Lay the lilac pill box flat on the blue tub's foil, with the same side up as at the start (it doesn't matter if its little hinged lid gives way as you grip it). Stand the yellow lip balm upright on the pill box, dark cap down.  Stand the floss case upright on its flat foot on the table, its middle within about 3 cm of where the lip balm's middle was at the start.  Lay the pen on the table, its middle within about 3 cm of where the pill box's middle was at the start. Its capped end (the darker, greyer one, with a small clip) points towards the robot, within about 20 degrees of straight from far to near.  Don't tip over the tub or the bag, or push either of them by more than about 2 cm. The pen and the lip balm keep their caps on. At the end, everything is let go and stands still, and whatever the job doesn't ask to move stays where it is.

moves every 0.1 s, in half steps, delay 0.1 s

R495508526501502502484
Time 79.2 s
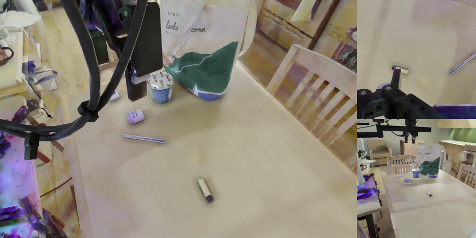C551 R479547301493599488436505577088e367456291

R491518550499506502484
R483532598500510506486
R476544633500514506500
R473564652498516509500
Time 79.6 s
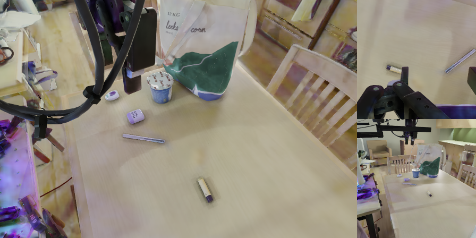C551 R477550309491599488437504578071e369456292

R474580654498518509500
R481602642498518507500
R485618628500518506500
R488632615500516506500
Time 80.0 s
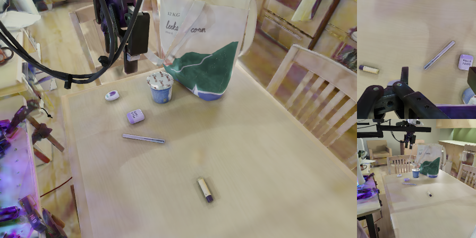C551 R472561331486598488442502582071e376456298

R488640607500516506500
R490648600499516504500
R491652596499514504500
R490656592499514504500
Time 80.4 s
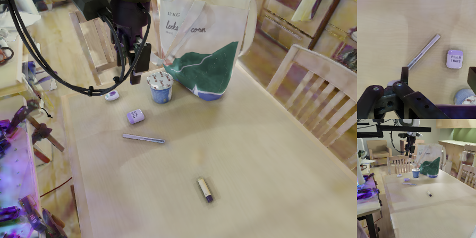C551 R469582347482598488447501585071e388459307

R491656589499514504500
R493658589499514504500
R495658588499512502500
R501642579499512502500
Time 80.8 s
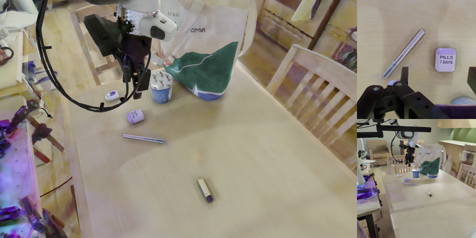C551 R466605359479597488451500587071e401465318

R502628570499510502500
R506596552501508502500
R509572539500508500500
R511540526502506499500
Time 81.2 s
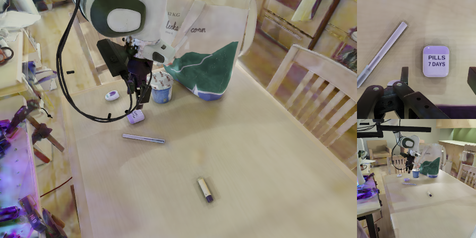C551 R464624367476596487453500588071e411474328

R512518520501506498500
R511504516501506498500
R508498514501506498500
R506498515
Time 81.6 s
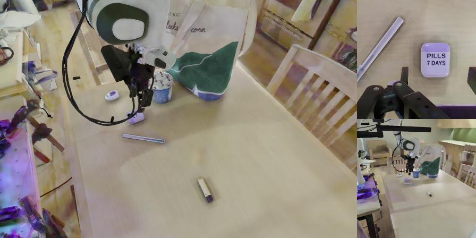C551 R464628368476596487454500589071e414477330

R506498513
R503500512
R502500508
R501502504
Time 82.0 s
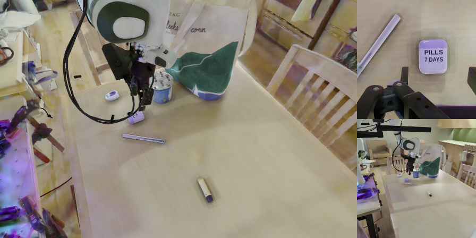C551 R465628369476596488456500590071e414477330

hold
hold
hold
hold
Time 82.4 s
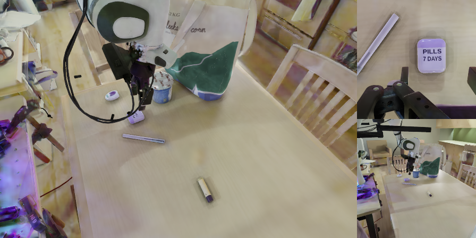C551 R465628370476597488456500590071e414477330

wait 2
R495524497500496500500
R490550494
R486568494500494500500
R481576491500492500500
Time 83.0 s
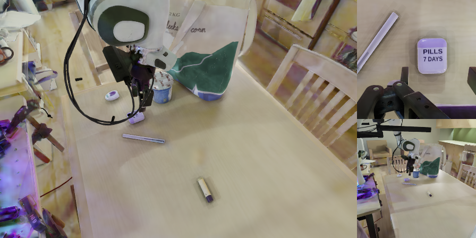C551 R465631370477597488456500590071e415479331

R481564493500492500500
R485550492501494502500
R490532494501494502500
R493520496502494501500
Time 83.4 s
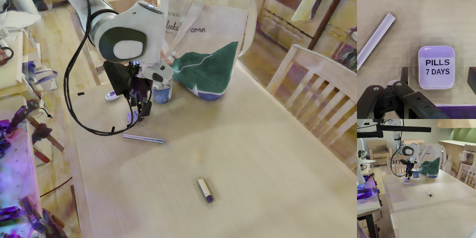C551 R462641368477596488455501590071e419484335

R498508499502494499500
R498502501502494499500
R498498501502494501500
R498498501502494501500
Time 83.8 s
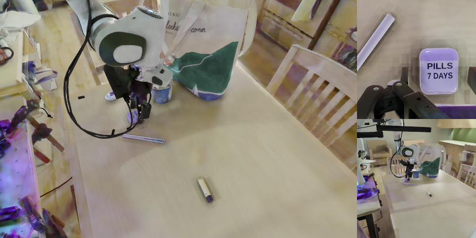C551 R462643368477597488455501590071e420485335

R498498501502494501500
R498498501502494501500
hold
hold
hold
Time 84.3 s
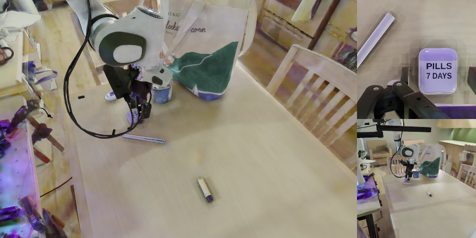C551 R462643368477597488454500589071e420485335

hold
hold
R499498498500500500460
R499498498500500500460
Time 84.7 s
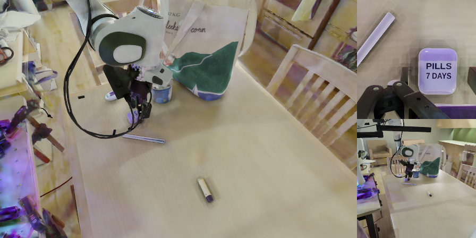C551 R462643368477597488453500588070e420485335

R499498498500500500460
R499498498500500500460
R499498498500500500460
R498498499500500500460
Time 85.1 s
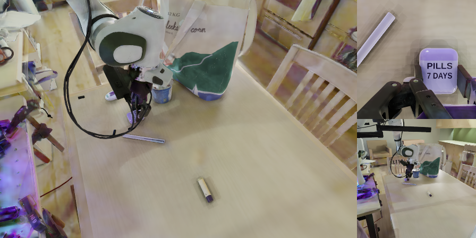C551 R462643368477597488453500588043e420485335

R498498499500500500460
R498498499500500500460
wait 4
R500472500
R502446499
R507420504499518496490
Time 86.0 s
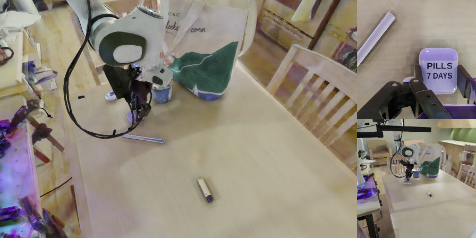C551 R462642369477597488453500588043e419484335

R510402508498536494490
R509404510496558493490
R506416509495572491490
R505430509495578491490
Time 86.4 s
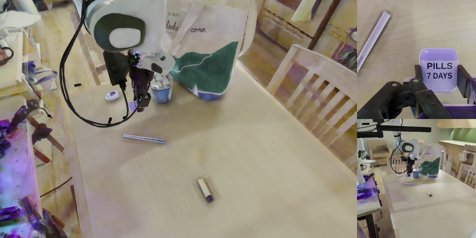C551 R465631371480598493468500595043e415478331

R503440512496582493490
R504448515496582493490
R507452519498584492490
R510456520500584494490
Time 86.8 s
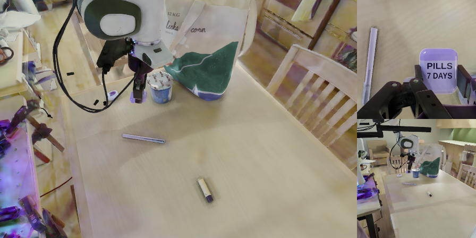C551 R467622373482598500507501600043e410473328

R510460520501584496490
R512464520501584498490
R512468522503584497490
R512474522504584499490
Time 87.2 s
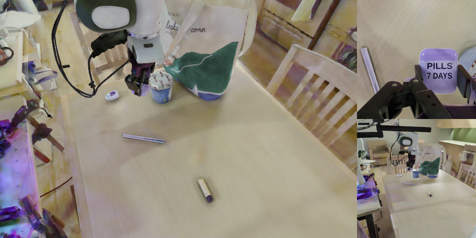C551 R470617375486599508546500589043e406470327

R512478522504584501490
R513482524505584503490
R515484525507584504490
R516488529508584506490
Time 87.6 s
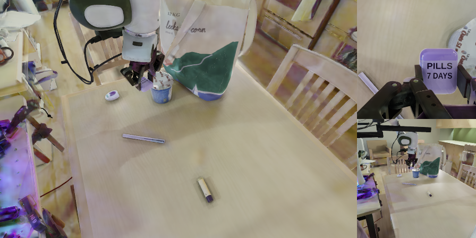C551 R472614378490598516577497563043e404469326

R519492532508582508490
R527506545508574508490
R534522557506566509490
R538538562504546507490
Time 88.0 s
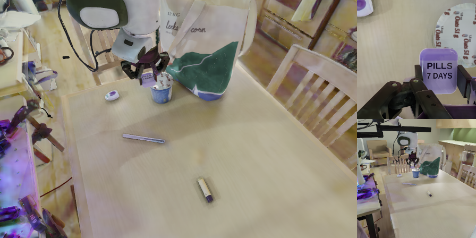C551 R475613381495597524596498530043e404470327

R541552566501528504490
R537556558501516502490
R531554552499512502490
R526546541499508502490
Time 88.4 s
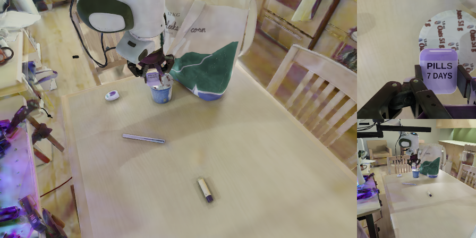C551 R478617387496597525599500517043e408473331

R522536535500508500490
R517524531500508500490
R514518527500506500490
R511512524500506500490
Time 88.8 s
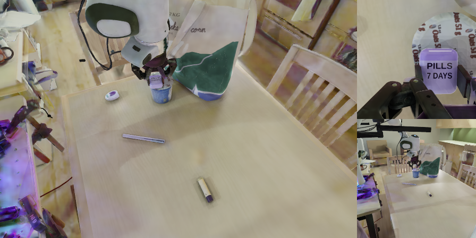C551 R480622389496597525599500516043e410477334

R510510522500506500490
R508510523500506500490
R508510523500506500490
R507510519
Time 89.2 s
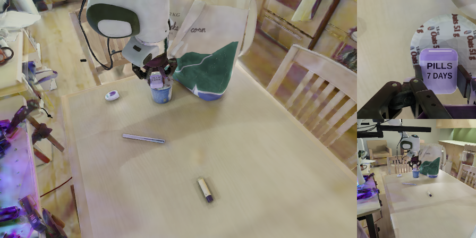C551 R480622390496597525599500516043e411477335

R506508513
R505506505
R504502499
R503500495
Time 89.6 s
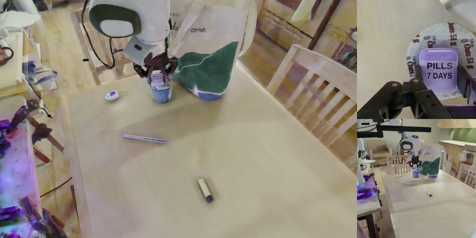C551 R481623392497597525599500514043e411479336

R500500494
R498500494
R499500496
R497500497
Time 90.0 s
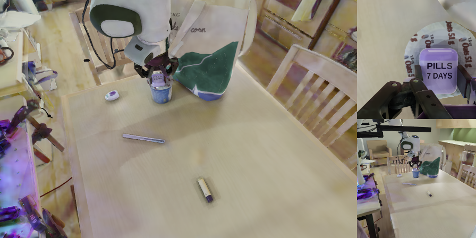C551 R481623392497597525599500513043e411479336

hold
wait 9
R498500499501500502518
R498500499501500502517
R498500499501500502517
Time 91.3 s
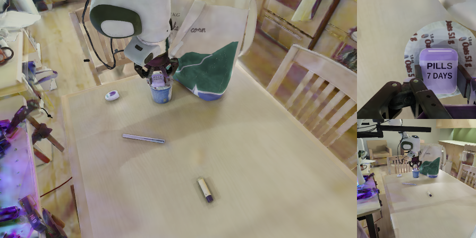C551 R481623392497597525599500513046e411479336

R498498501501500502512
R501470498
R504442493
R507396479500498500500
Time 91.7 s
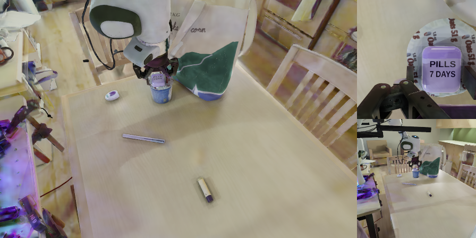C551 R481623391496597525599501513061e410478336

R506356469
R521368424488496493500
R530394382477494490500
R540440348466492489483
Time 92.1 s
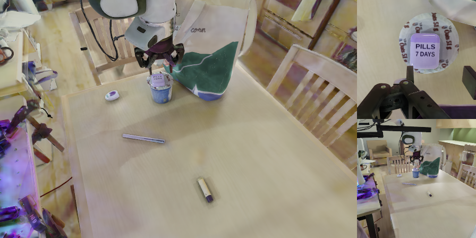C551 R486607385498597522599499516061e406472330

R545472337461490488483
R551500339459488488486
R553514345458488489500
R557528350458488489500
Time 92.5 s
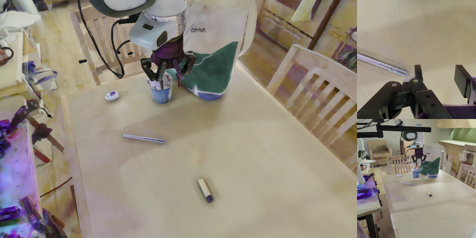C551 R494603359503600503597497522044e403468324

R562540355458488489500
R565558358458488489500
R572570362459486486500
R578582369461486486500
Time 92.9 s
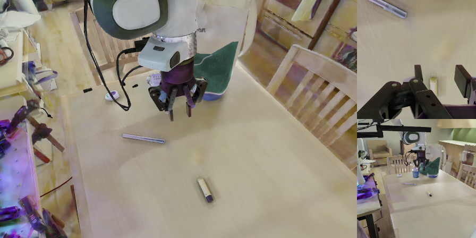C551 R501608335506598483596499529044e407471325

R582590374461486486500
R577590394466488489500
R572588414472488489500
R559576444481490491500
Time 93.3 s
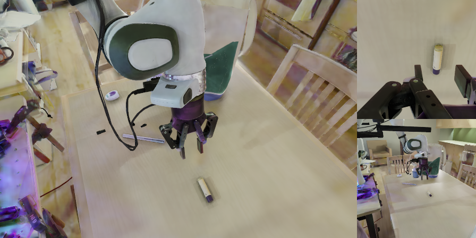C551 R508620315511594467594501534044e415479332

R550564464488492493500
R541540483494494493500
R534520497496496495500
R528508505498496494500
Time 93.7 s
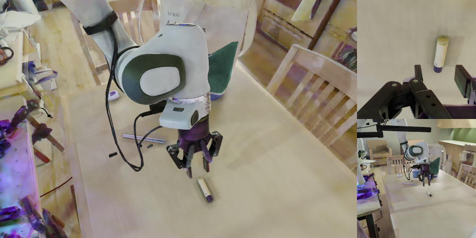C551 R512629308513591460593502536044e421488337

R523504508500496494500
R521504507
R518504505
R516506504
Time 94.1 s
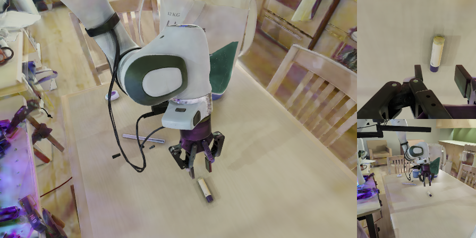C551 R514629308514591460593501537044e422489337

R511506503
R505506505
R501504504
hold
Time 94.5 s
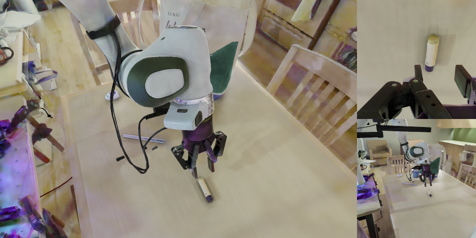C551 R515629308516590460593500537044e423489337

hold
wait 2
R503520489
R506542478
R511558470
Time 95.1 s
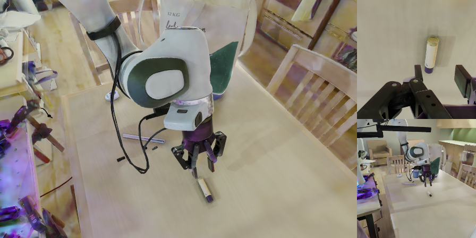C551 R515630308516591461593500537044e424490337

R514566467
R514558474
R514548482
R512534491
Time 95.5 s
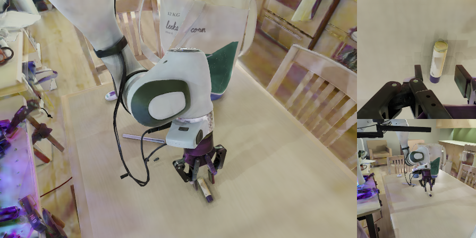C551 R516639303516591461593500537044e428496336

R511524495
R508512498
R506506498
R502502501
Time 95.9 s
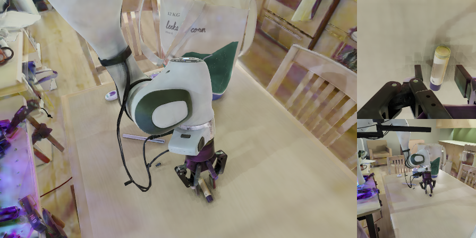C551 R517642302516590460593500537044e430499336

hold
hold
hold
R500502500501502502460
R500502500501500502460
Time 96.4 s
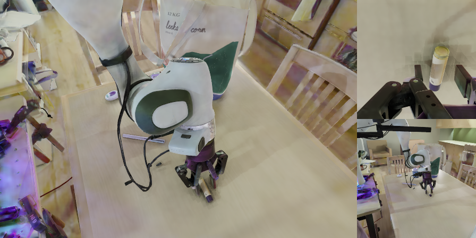C551 R517643302516590460593499536042e431499336

R500500500501498502460
R499500498499498502469
R499500498499498502479
R500498500501500502485
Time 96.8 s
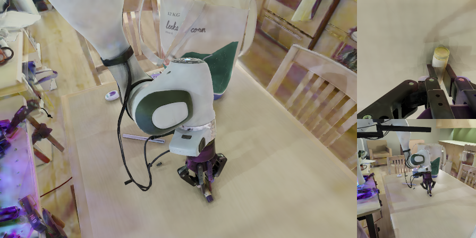C551 R518643302516591461593500537015e431500336

R499498498500500500485
R498498499500500500485
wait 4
R496474501
R495450505
R484416533509498512490
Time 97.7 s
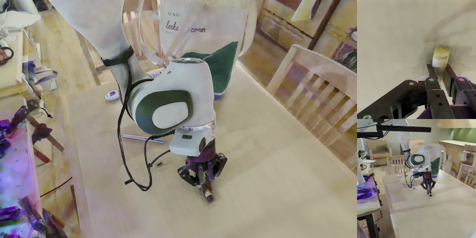C551 R518642302516591461593500537015e430499336

R467388563517494524490
R451376600533490539490
R440374624544486548490
R440378630551484550490
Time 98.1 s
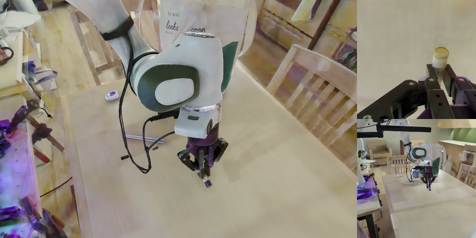C551 R515631311505595468591508540015e427490331

R443384627553482550490
R445400625555480549490
R445416627554480547490
R447434626556482547490
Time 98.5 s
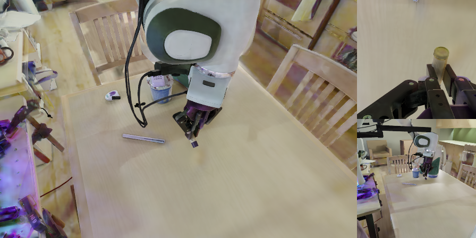C551 R506614332481598495583519552015e423480320

R449446626556482545490
R453458625556482545490
R457470624555484543490
R461486623557486542490
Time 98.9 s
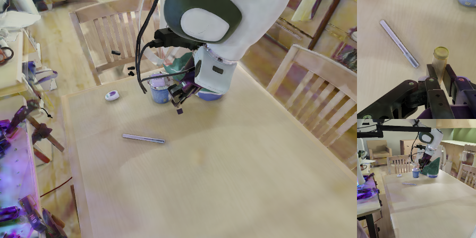C551 R497604352458588521573519566015e425481316

R463496624557486542490
R463504622559488542490
R461508625559488542490
R463514609551492536490
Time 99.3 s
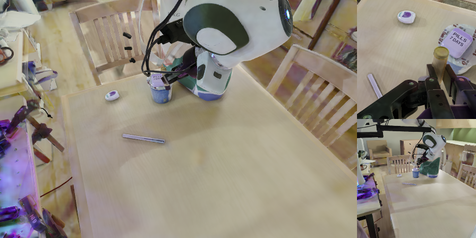C551 R489601372439567543564510576015e433489315

R468518596543494530490
R473520569529496523490
R479518551519498518490
R489512528509498510490
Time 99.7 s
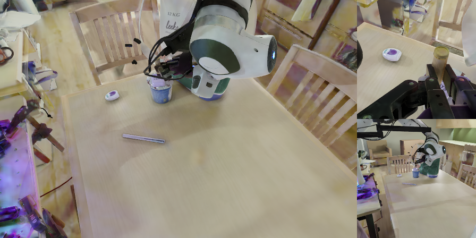C551 R483603386430547554561500579015e440500315

R495506512502500508490
hold
R501500498497500505490
R499502496497500505490
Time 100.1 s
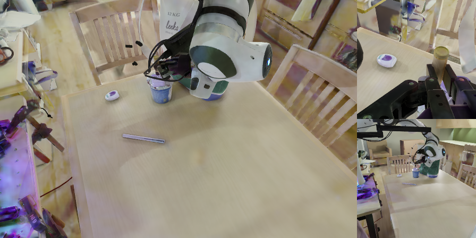C551 R482604389429544555560498580015e441503315

R497504497497500505490
R497506497495500505490
R498506499495500505490
R500504500
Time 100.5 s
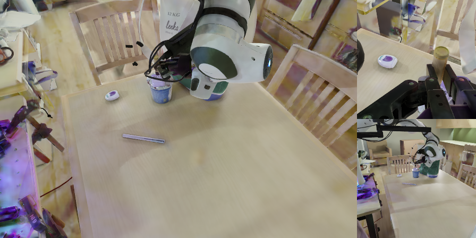C551 R482604389428543555560498580015e442503315

hold
hold
hold
hold
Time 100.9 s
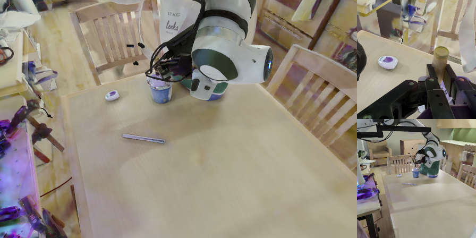C551 R482604389428542555561500579015e442504315

R497502497
R497502497
R497502497
hold
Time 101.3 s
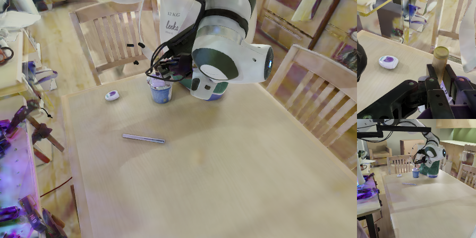C551 R482604389428542555561501580015e442505315

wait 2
R496514509
R494526516
R495536518
R498540517
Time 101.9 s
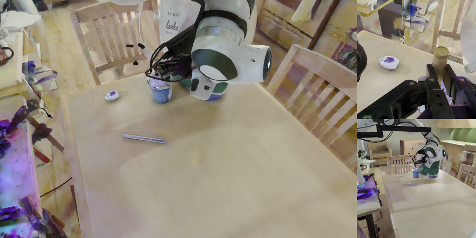C551 R481605389427542554560501580015e442505315

R506538515
R509534512500502494490
R511524509500502494490
R511518509500502494490
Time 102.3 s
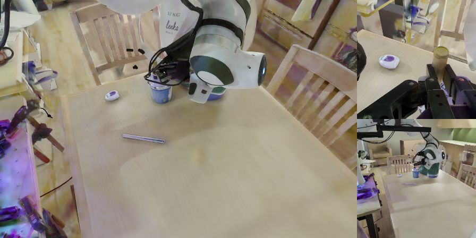C551 R480609390426541554560502580015e443508316

R511514509500502494490
R511512509500502494490
R510512508500500494490
R508512508500500494490
R506512507
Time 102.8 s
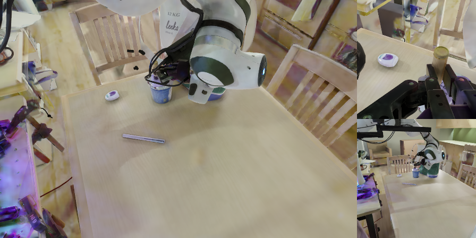C551 R480610391427541554560502580015e443508316

R504510505
R502506501
hold
R501500498
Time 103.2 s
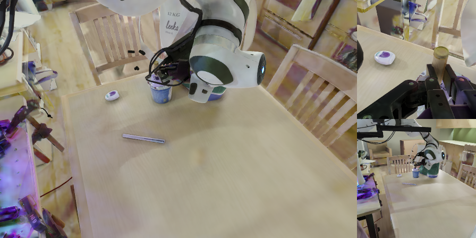C551 R481611392428543554560501580015e443509317

R501500496
hold
hold
hold
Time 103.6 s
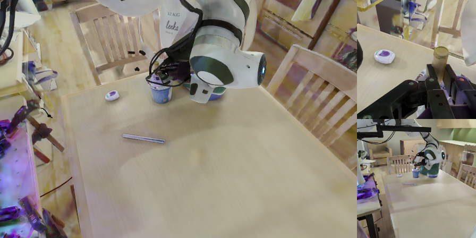C551 R481611392428543554560500580015e443509317

hold
hold
R498500501500500500529
R498500501500500500529
R498498501500500500529
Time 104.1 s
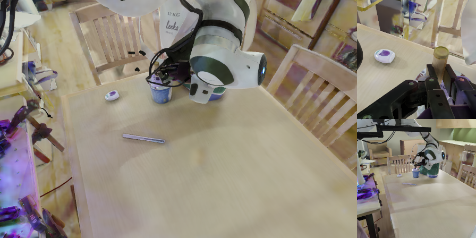C551 R481611391428543554560500580020e443509317

R498498501500502500520
R498498501500502500510
hold
hold
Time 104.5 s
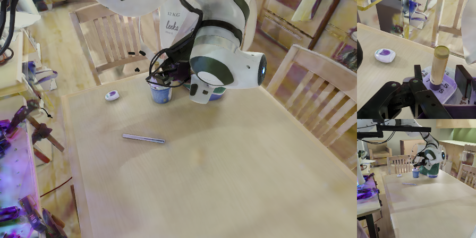C551 R481612391428543554560501580044e443509317

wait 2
R499496502
R499496502
R498496501
R498496501
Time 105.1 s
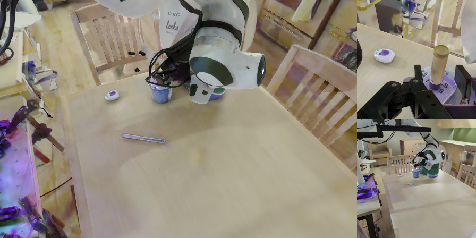C551 R481612391428543554561501580044e443509317

R515478488
R532460475
R544434447501496496500
R547412423500490492500
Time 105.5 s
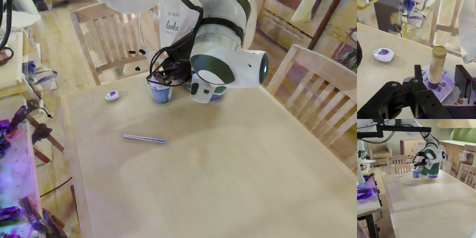C551 R483610390429544555561500579044e443507316

R492426403498474476500
R435452389493460460500
R379480398493450450500
R349500409491446444500
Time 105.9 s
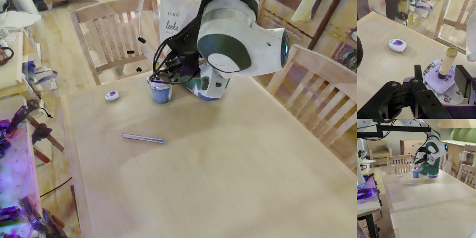C551 R484600378430554548552492585044e438496314

R343514433491448438524
R348520452492452434524
R364526473495458429521
R376528486497460426512
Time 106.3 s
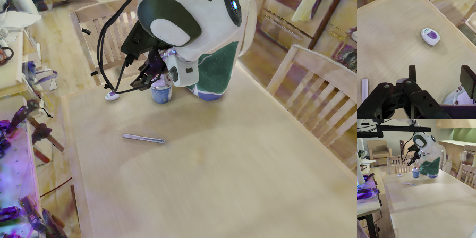C551 R466603372441575531527482595061e420476315

R391530503496464424500
R402530514496466424500
R414530527498468424500
R424530539500470423500
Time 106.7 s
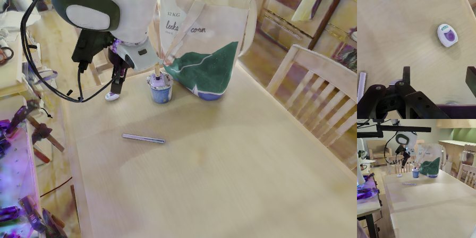C551 R450610374470593522503478597068e401465316

R431532550500470425500
R435536557498472426500
R437542565495474429500
R440552576495474427500e405558677
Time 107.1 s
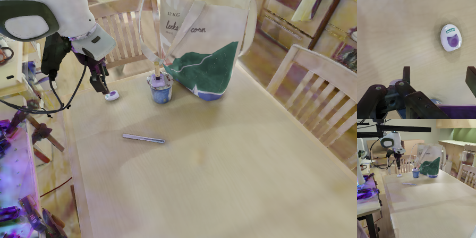C551 R440615379505598519481482597068e391462321

R450564584493476429500e387586709
R458578588490476426500e360616733
R475584583491478430500e365626727
R491584575491482438500e373632711
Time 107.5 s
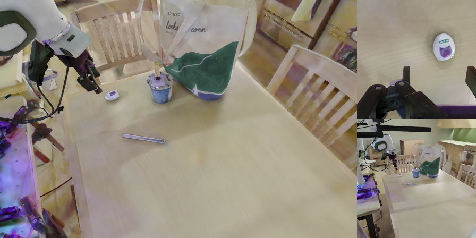C551 R432620383522596518471489595068e384466333

R505570565493486450500e396616667
R517554554495490468500
R524538541498496484500
R527524532500500494500
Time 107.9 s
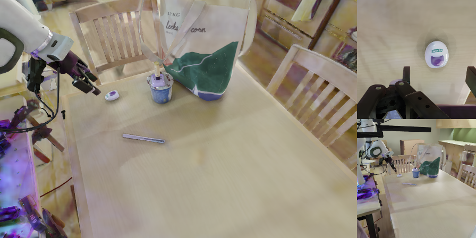C551 R429627388542589517463499593068e370477353

R521516530
R510514530
R504516524
R502516514
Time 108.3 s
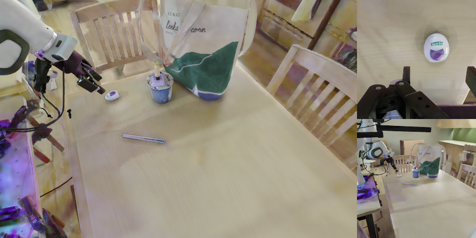C551 R432627391544588518463500593068e370479355

R498516507
R494512502
R492506500
R492502500
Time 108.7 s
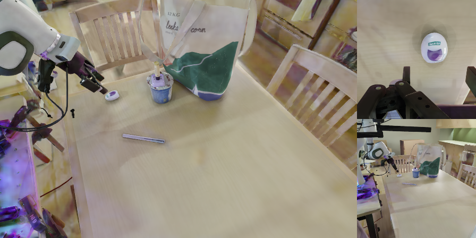C551 R433629392544588517463500593068e370481357

R494498500
R496498499
R498496499
R498496499
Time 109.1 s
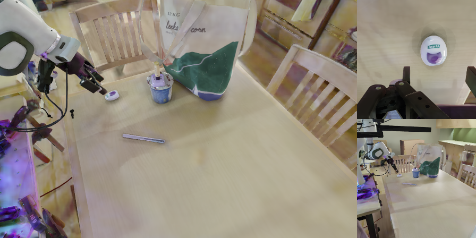C551 R432630392544588517463500593068e370482358

R498496499
R498496499
R498496499
R498494499
R498496499
R498496499
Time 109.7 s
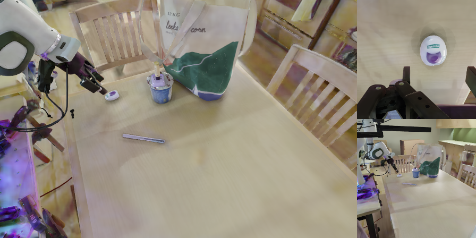C551 R432630392544588517463500593068e371481357

R497498497
R499498496
hold
hold
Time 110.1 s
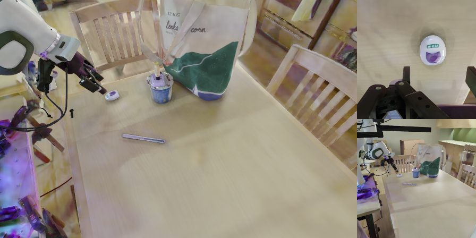C551 R432630392543588517463500593068e371481357

hold
hold
R507518504499486498500
R514538506499476498500
R527554507499474498500
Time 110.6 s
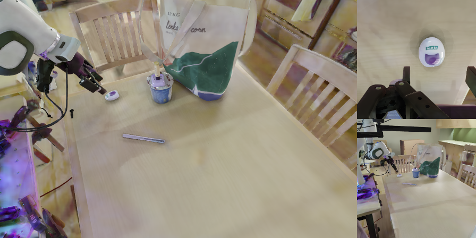C551 R431630393542589519460500592068e372481357

R539570506501480496500
R538570508501488496500
R529566517502492493500
R522554521502496493500
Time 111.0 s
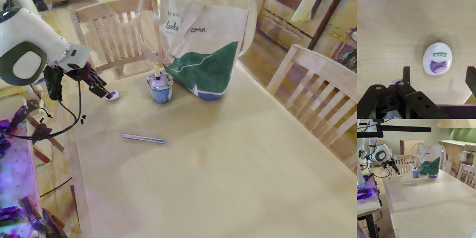C551 R435636392539590522451500587068e382485360

R516546522503498495500
R512534520
R511526516e497536526
R511520511
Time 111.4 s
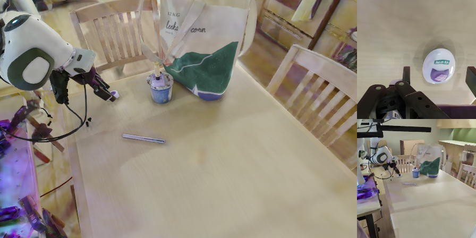C551 R436641394539590522450500586068e384490363

R512516507503500495500
R514514505502500493500
R514514505502500493500
R510514506
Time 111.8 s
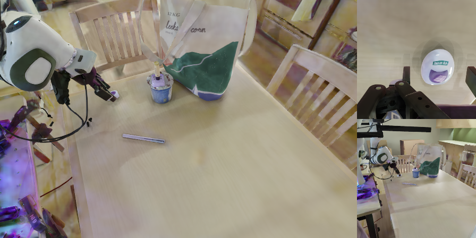C551 R437641394539589523450500586068e384491364

R505512505
R502506506
hold
hold
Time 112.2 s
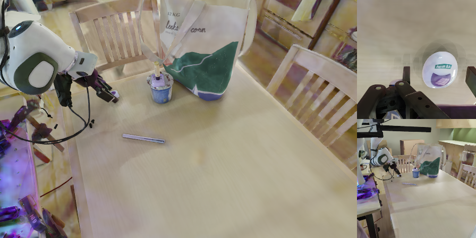C551 R438644395541588523450500586068e383494366

R499494498
R501494498
R499496496
R499496496
R497496497
R497496497
R497496497
R497496497
R497496497
R498496499
R498496499
hold
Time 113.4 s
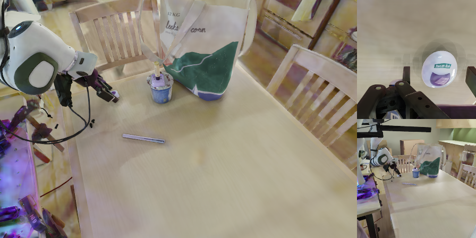C551 R438643395541588524449500586068e383494366

hold
hold
hold
hold
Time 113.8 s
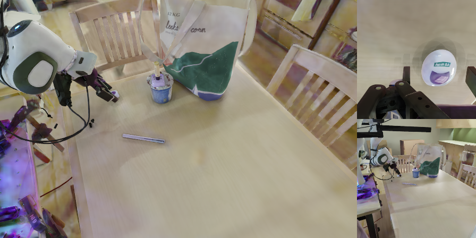C551 R438643395541588524450500586068e383494366

hold
R500502500500500500460
R500502500500500500460
R502502499500500500460
R502502499500500500460
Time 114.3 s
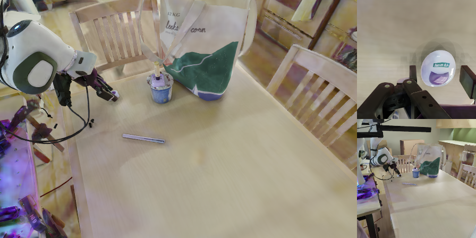C551 R437643395541588524449500586050e383494366

R502502499500500500460
R502502499500500500460
R502502499500500500460
R502502499500500500460
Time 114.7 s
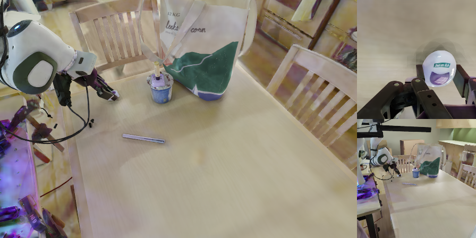C551 R437643395541588524450500586040e383494366

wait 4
R497474497
R495448495
R512426470482490503490
R530412444465478508490
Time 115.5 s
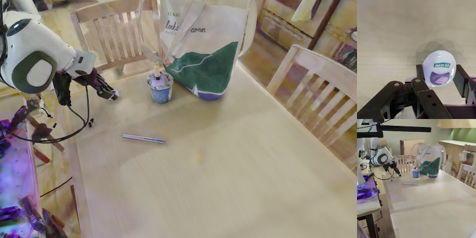C551 R438641394541588523450500586040e383491364

R551416420449468512490
R558422410445462517490
R559434403442458522490
R562446402440456525490
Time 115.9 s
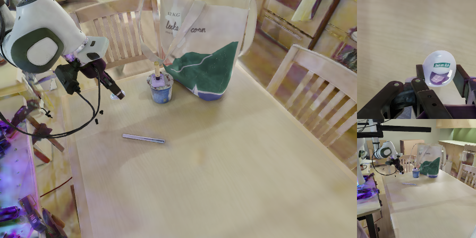C551 R448632383534594505438518576040e381479354

R567452405440454525490
R575456411441452526490
R585460410440450525490
R593464408442450524490
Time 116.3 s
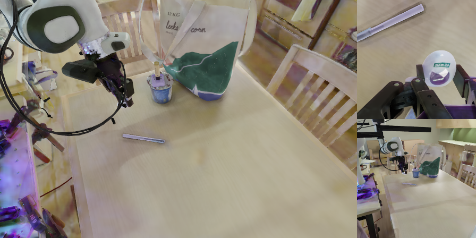C551 R458626366521596482419528552040e383473346

R604470401442448522490
R614478394441446518490
R625488387440444514490
R628496384439442510490
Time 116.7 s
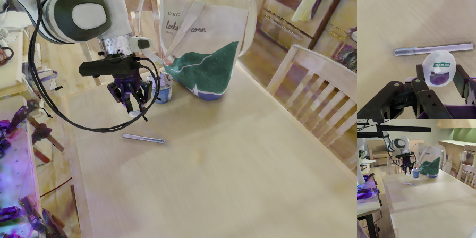C551 R470622351516591462406525522040e389475346

R633504381438442507490
R637510380438440502490
R640516381437440498490
R645522384438438494490
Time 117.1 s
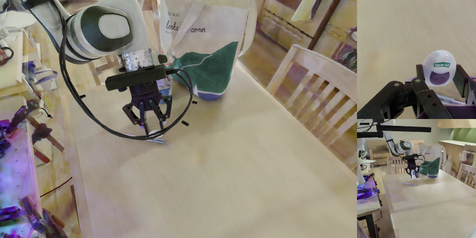C551 R486623332523579444403520487040e395484354

R646528388438438492490
R648534389436438493490e528686596
R644538399436442493490e527704584
R641542408438448492490
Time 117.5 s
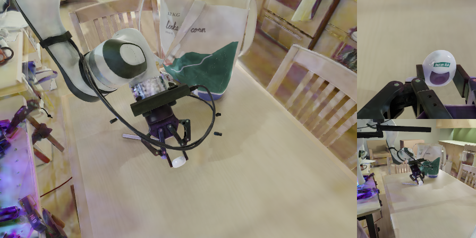C551 R501628312540562432410510457040e400502364

R613548442454462490490
R587554476470472489490
R564546505484480488490
R549536522493486489490
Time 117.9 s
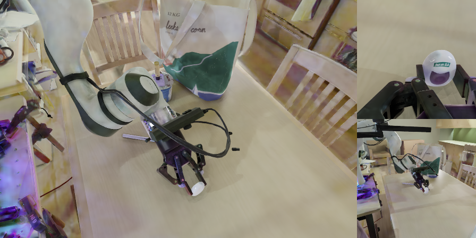C551 R512636299550547427418497442040e404524371

R538524527497490490490
R532516527502492491490
R529506521504494491490
R527506522504494493490
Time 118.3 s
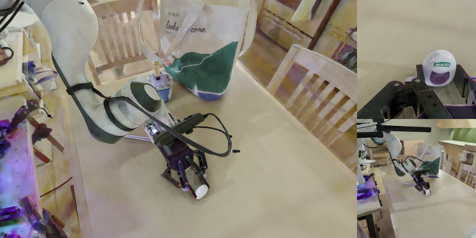C551 R514640299553544427420496440040e404532372

R525506522504494493490
R525506522504494493490
R525506522504494493490
R525506522504494493490
R522506521502494493490
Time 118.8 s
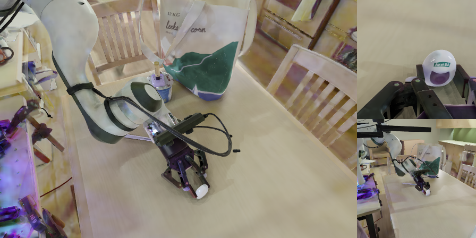C551 R515641300553543427420497440040e404532372

R517506516503496495490
R509504510
R506504509
R504504507
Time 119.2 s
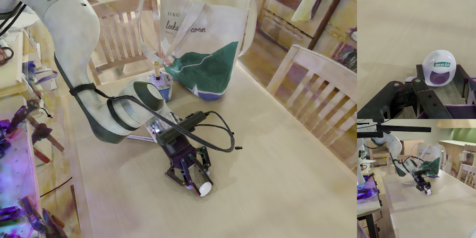C551 R517641301555542428421499439040e404534372

R502504508
R502504508
R502504506
R502504506502498499524
R502502506502498499524
R502502506502498499524
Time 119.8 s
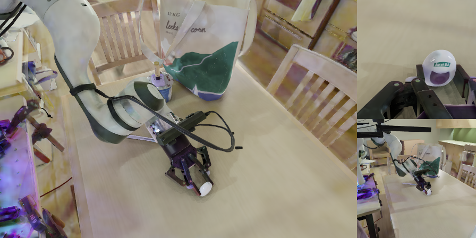C551 R517641302555543429421499438043e404534372

R501498502500500500517
R487476514499500498508
R475458530
R447436556506496515500
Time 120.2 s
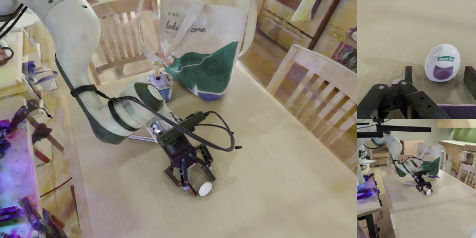C551 R518642303556543430422500437064e404533372

R421414575510494530500
R397408580519488549500
R382410578526484564500
R374422570533480574474
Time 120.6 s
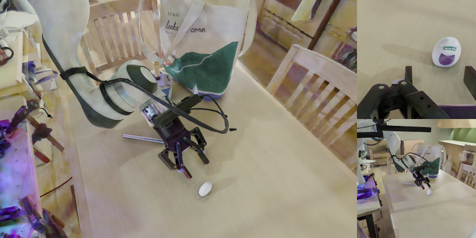C551 R513635314556551435426494432064e401520370

R367438567536476579474
R368452571542472578477
R373454574543466575488
R375458575544462571500
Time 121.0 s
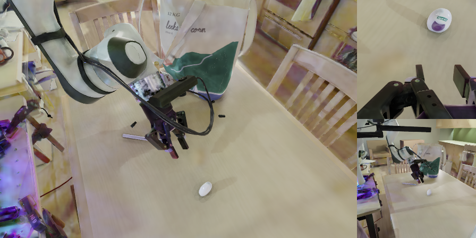C551 R499629324541576450439482423039e404490354

R375462575545460567500
R374470572544458563500
R376478569543454559500
R385490556538456550500
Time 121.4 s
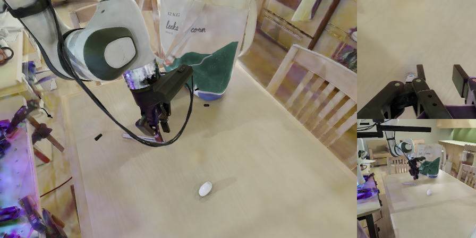C551 R487626337521595477459487410039e410474329

R394500545534460542500
R412514528525468531500
R426526518517474524500
R442520508509482516500
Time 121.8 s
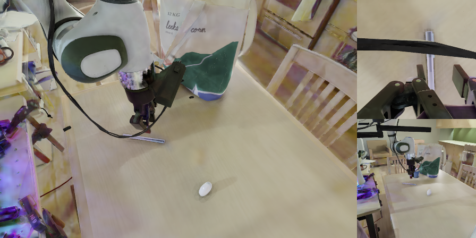C551 R477627345506600497475498403039e412471318

R454516504503486512500
R461512502502490508500
R465510501500490508500
R465510499500492508500
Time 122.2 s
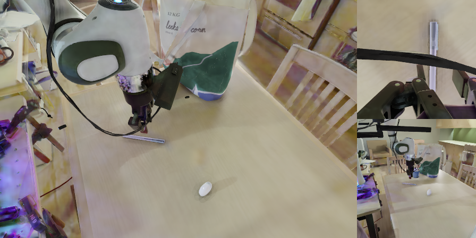C551 R475628346503600499479500402039e413471316

R466510497500492506500
R470508496500494506500
R479504498499494504500
R489500499
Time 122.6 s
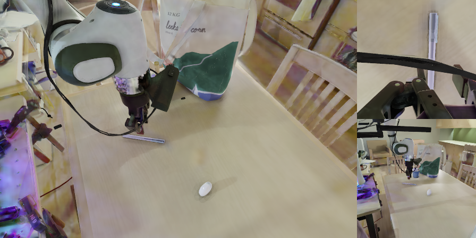C551 R471629345500600500481500402039e413471316

R496498501
hold
R500496500
R500496500
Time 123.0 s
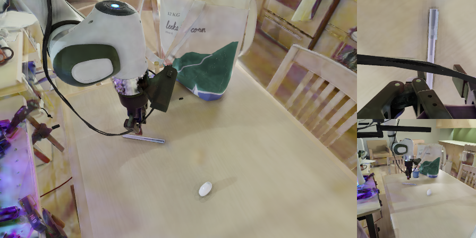C551 R470629345500600500483500402039e413471316

R500496500
R501496502
R501496502
R502496501
R502496501
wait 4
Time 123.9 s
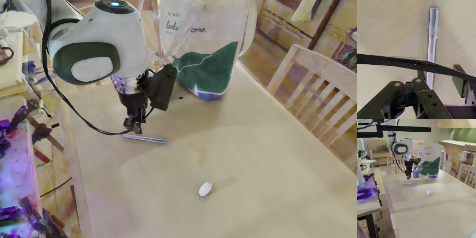C551 R470629346500600500483499401039e413471316

hold
R501526498
R501550498
R502570499
R507584502
R510582506
R512572505
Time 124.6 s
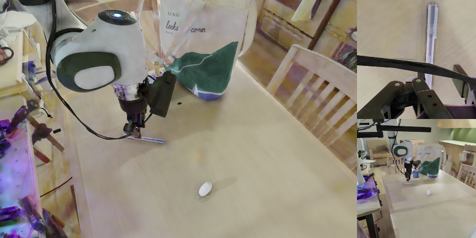C551 R469635345498600499483498402039e416474318

R514558506
R514546506
R512532507
R512524505
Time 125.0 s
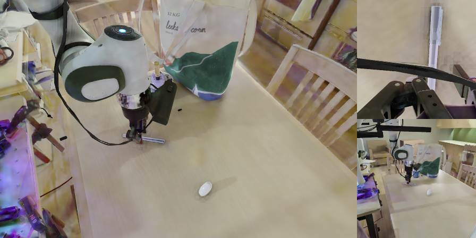C551 R469641345498600499483498402039e421478320

R510518506
R509516504
R507516504
R507518504
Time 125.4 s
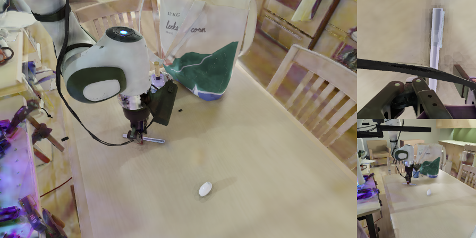C551 R470642345498600499483498402039e422479321

R505516503
R503514503
R502508501
hold
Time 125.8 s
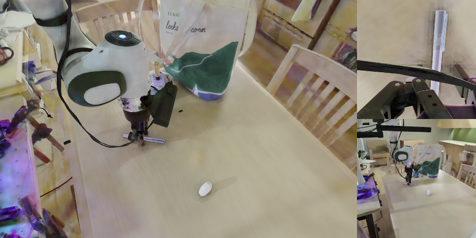C551 R470644345499600499483499401039e423481321

hold
R500496500
R500496500
R498496501
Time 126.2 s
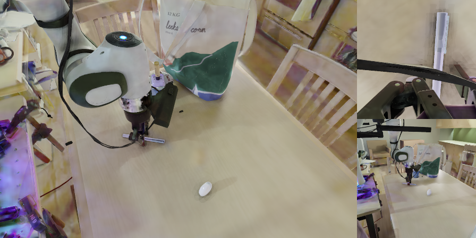C551 R471644345500600499483499402039e424481321

R498496499
R498496499
R498496499
R498496499
R498496499
R498496499
R498496499
R498496499
R498496499
R498496499
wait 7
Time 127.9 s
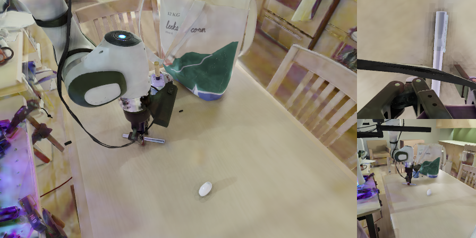C551 R471644345500600499483499402039e423481321

hold
R500500500500500500461
R500500500500500500461
R500500500500500500464
R500500500500500500474
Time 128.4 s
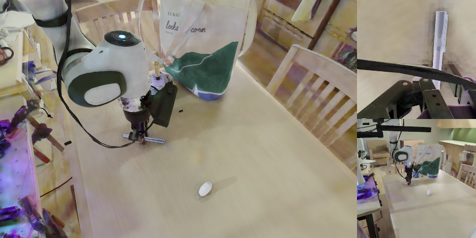C551 R471644345500600499483499402021e423481321

R500500500500500500484
R500500500500500500490
R500500500500500500490
R500500500500500500491
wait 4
R500474500
R500448500
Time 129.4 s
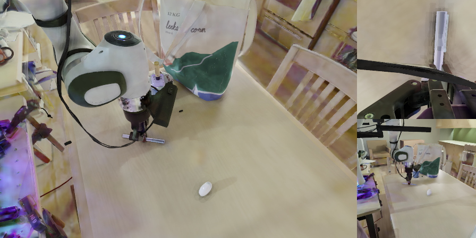C551 R471644345500600500483499402009e423480321

R497434505500518500491
R492428510501536502491
R486444518502556501491
R482464526502568501491
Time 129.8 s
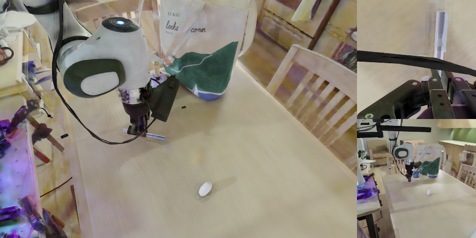C551 R472636345500600499473499404009e418476319

R479482529502574501491
R479492529501578502491
R482496526501580502491
R486498525501580502491
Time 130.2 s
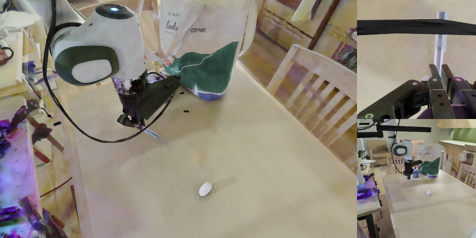C551 R469632349500600500440500420009e413473321

R488498524501580502491
R490496523501580502491
R490496525500580500491
R491496527500580500491
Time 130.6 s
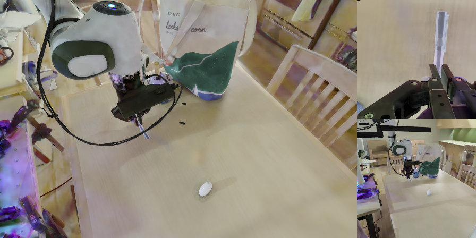C551 R467632353500600500413500451009e411473325

R491498527500580500491
R491500527501580502491
R493500527501580502491
R495502526501580502491
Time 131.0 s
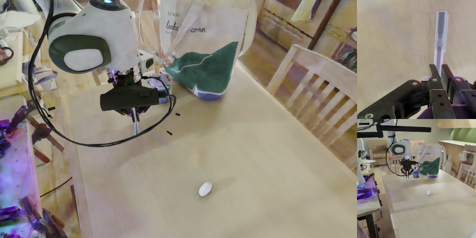C551 R465632356500600499401500489009e408472329

R497502528500580500491
R500504529500580500491
R500506529500580500491
R500508531500580500491
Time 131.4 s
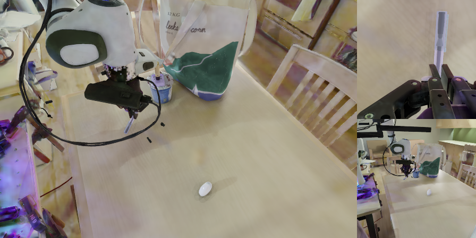C551 R463631359500600500404500529009e405472332

R500512529500580500491
R502516529500580500491
R502520529500580500491
R503524528498578501491
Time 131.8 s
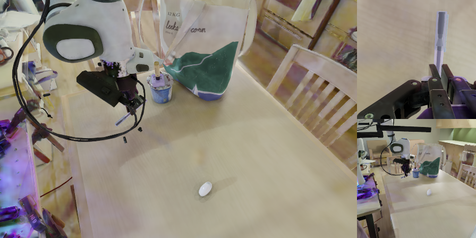C551 R461630363500600500424500565009e401472336

R505532526498574501491
R507538525498568501491
R509554518498548501491
R512568513498532499491
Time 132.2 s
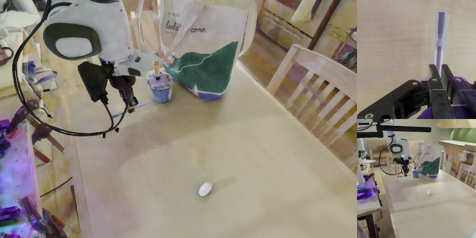C551 R459632366499600501452499588009e400474340

R515570508498518499491
R517568508499510498491e543552536
R521558507499506496491e542546526
R522548504
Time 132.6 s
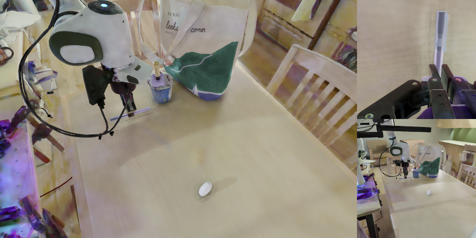C551 R458639367498600500460499592009e402478344

R522536504
R520526505
R519522507
R516520506
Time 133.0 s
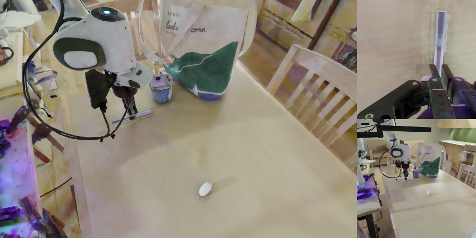C551 R459642367498600500461500592009e405481345

R516520506
R516520504
R513518503
R511516501
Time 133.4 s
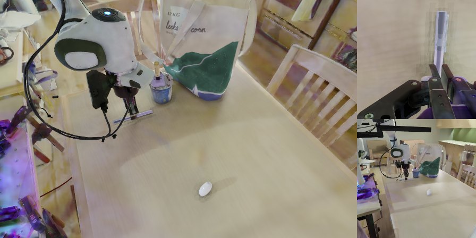C551 R460643367499600500461500592009e405482345

R507508502
R502502501
hold
hold
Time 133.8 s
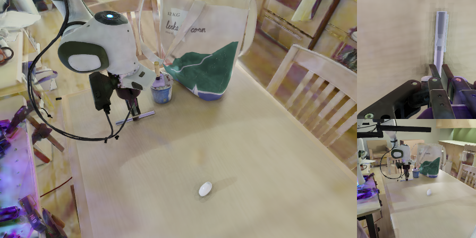C551 R461644367500600500461500592009e407483346

hold
hold
hold
hold
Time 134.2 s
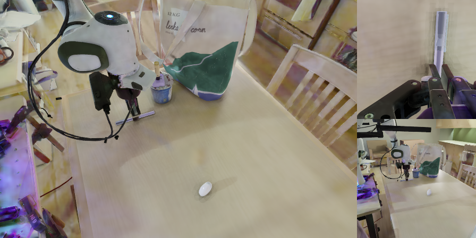C551 R461644367500600500462500592009e407483346

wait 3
R498500501500498500523
R498500501500498500523
R498500499500498500522
R500498500500498500513
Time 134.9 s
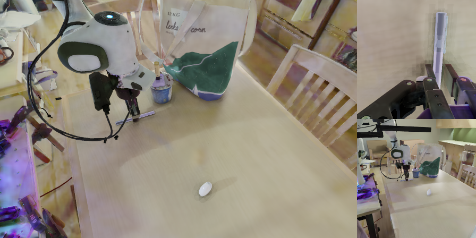C551 R460644367500600500462500592023e407483346

R504496499
R504494501
R504494501
R502494499
R502494499
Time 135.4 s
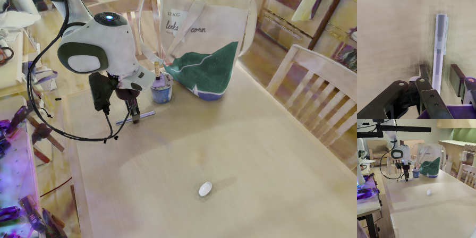C551 R460645367500600500461500592032e407483346

R502494499
R502496499
R502496499
R500496500
R500496500
R498466501
R498438501
R494386500
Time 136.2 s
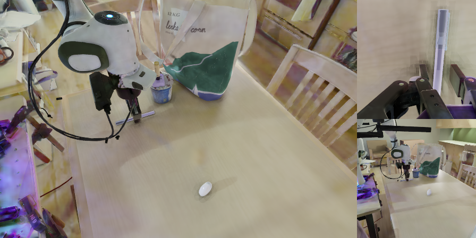C551 R462643367501600500461500592032e405482345

R483346498
R473334499499504504540
R462338498502504506540
R459374495502506506540
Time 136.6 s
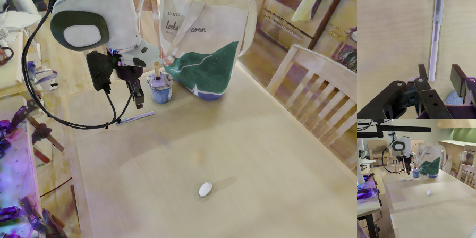C551 R466623368502600500459501591039e396472338

R462408490500506506540
R468450488497506505534
R473478491497504505525
R479496491495504504516
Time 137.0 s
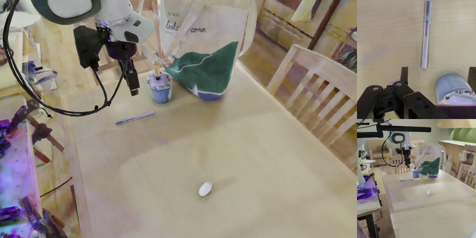C551 R463609368501600502460498592077e390463325

R483504492494504502506
R486504494494504502500
R488502495494504502500
R491502496
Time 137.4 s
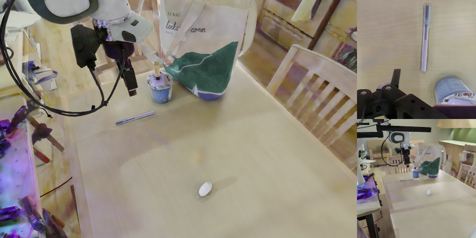C551 R462609368500600502460499592088e389463324

R495500497
hold
hold
hold
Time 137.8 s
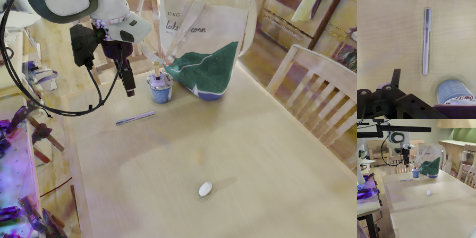C551 R461609367500600500461500592088e389463324

hold
hold
hold
hold
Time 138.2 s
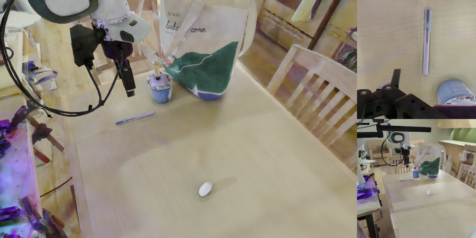C551 R461609367500600500462500592088e389463324

hold
hold
hold
hold
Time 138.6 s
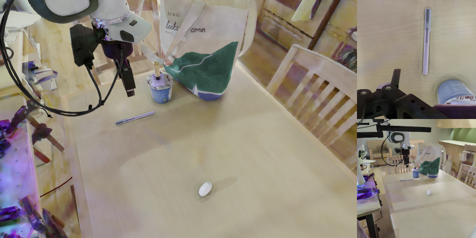C551 R461609367500600500462500592088e389463324

hold
hold
hold
hold
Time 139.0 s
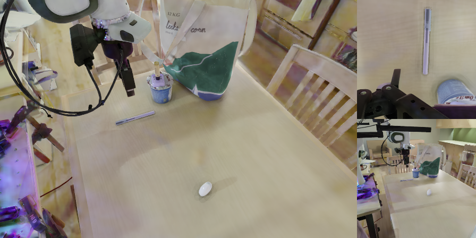C551 R461609367500600500462500592088e389462324

done
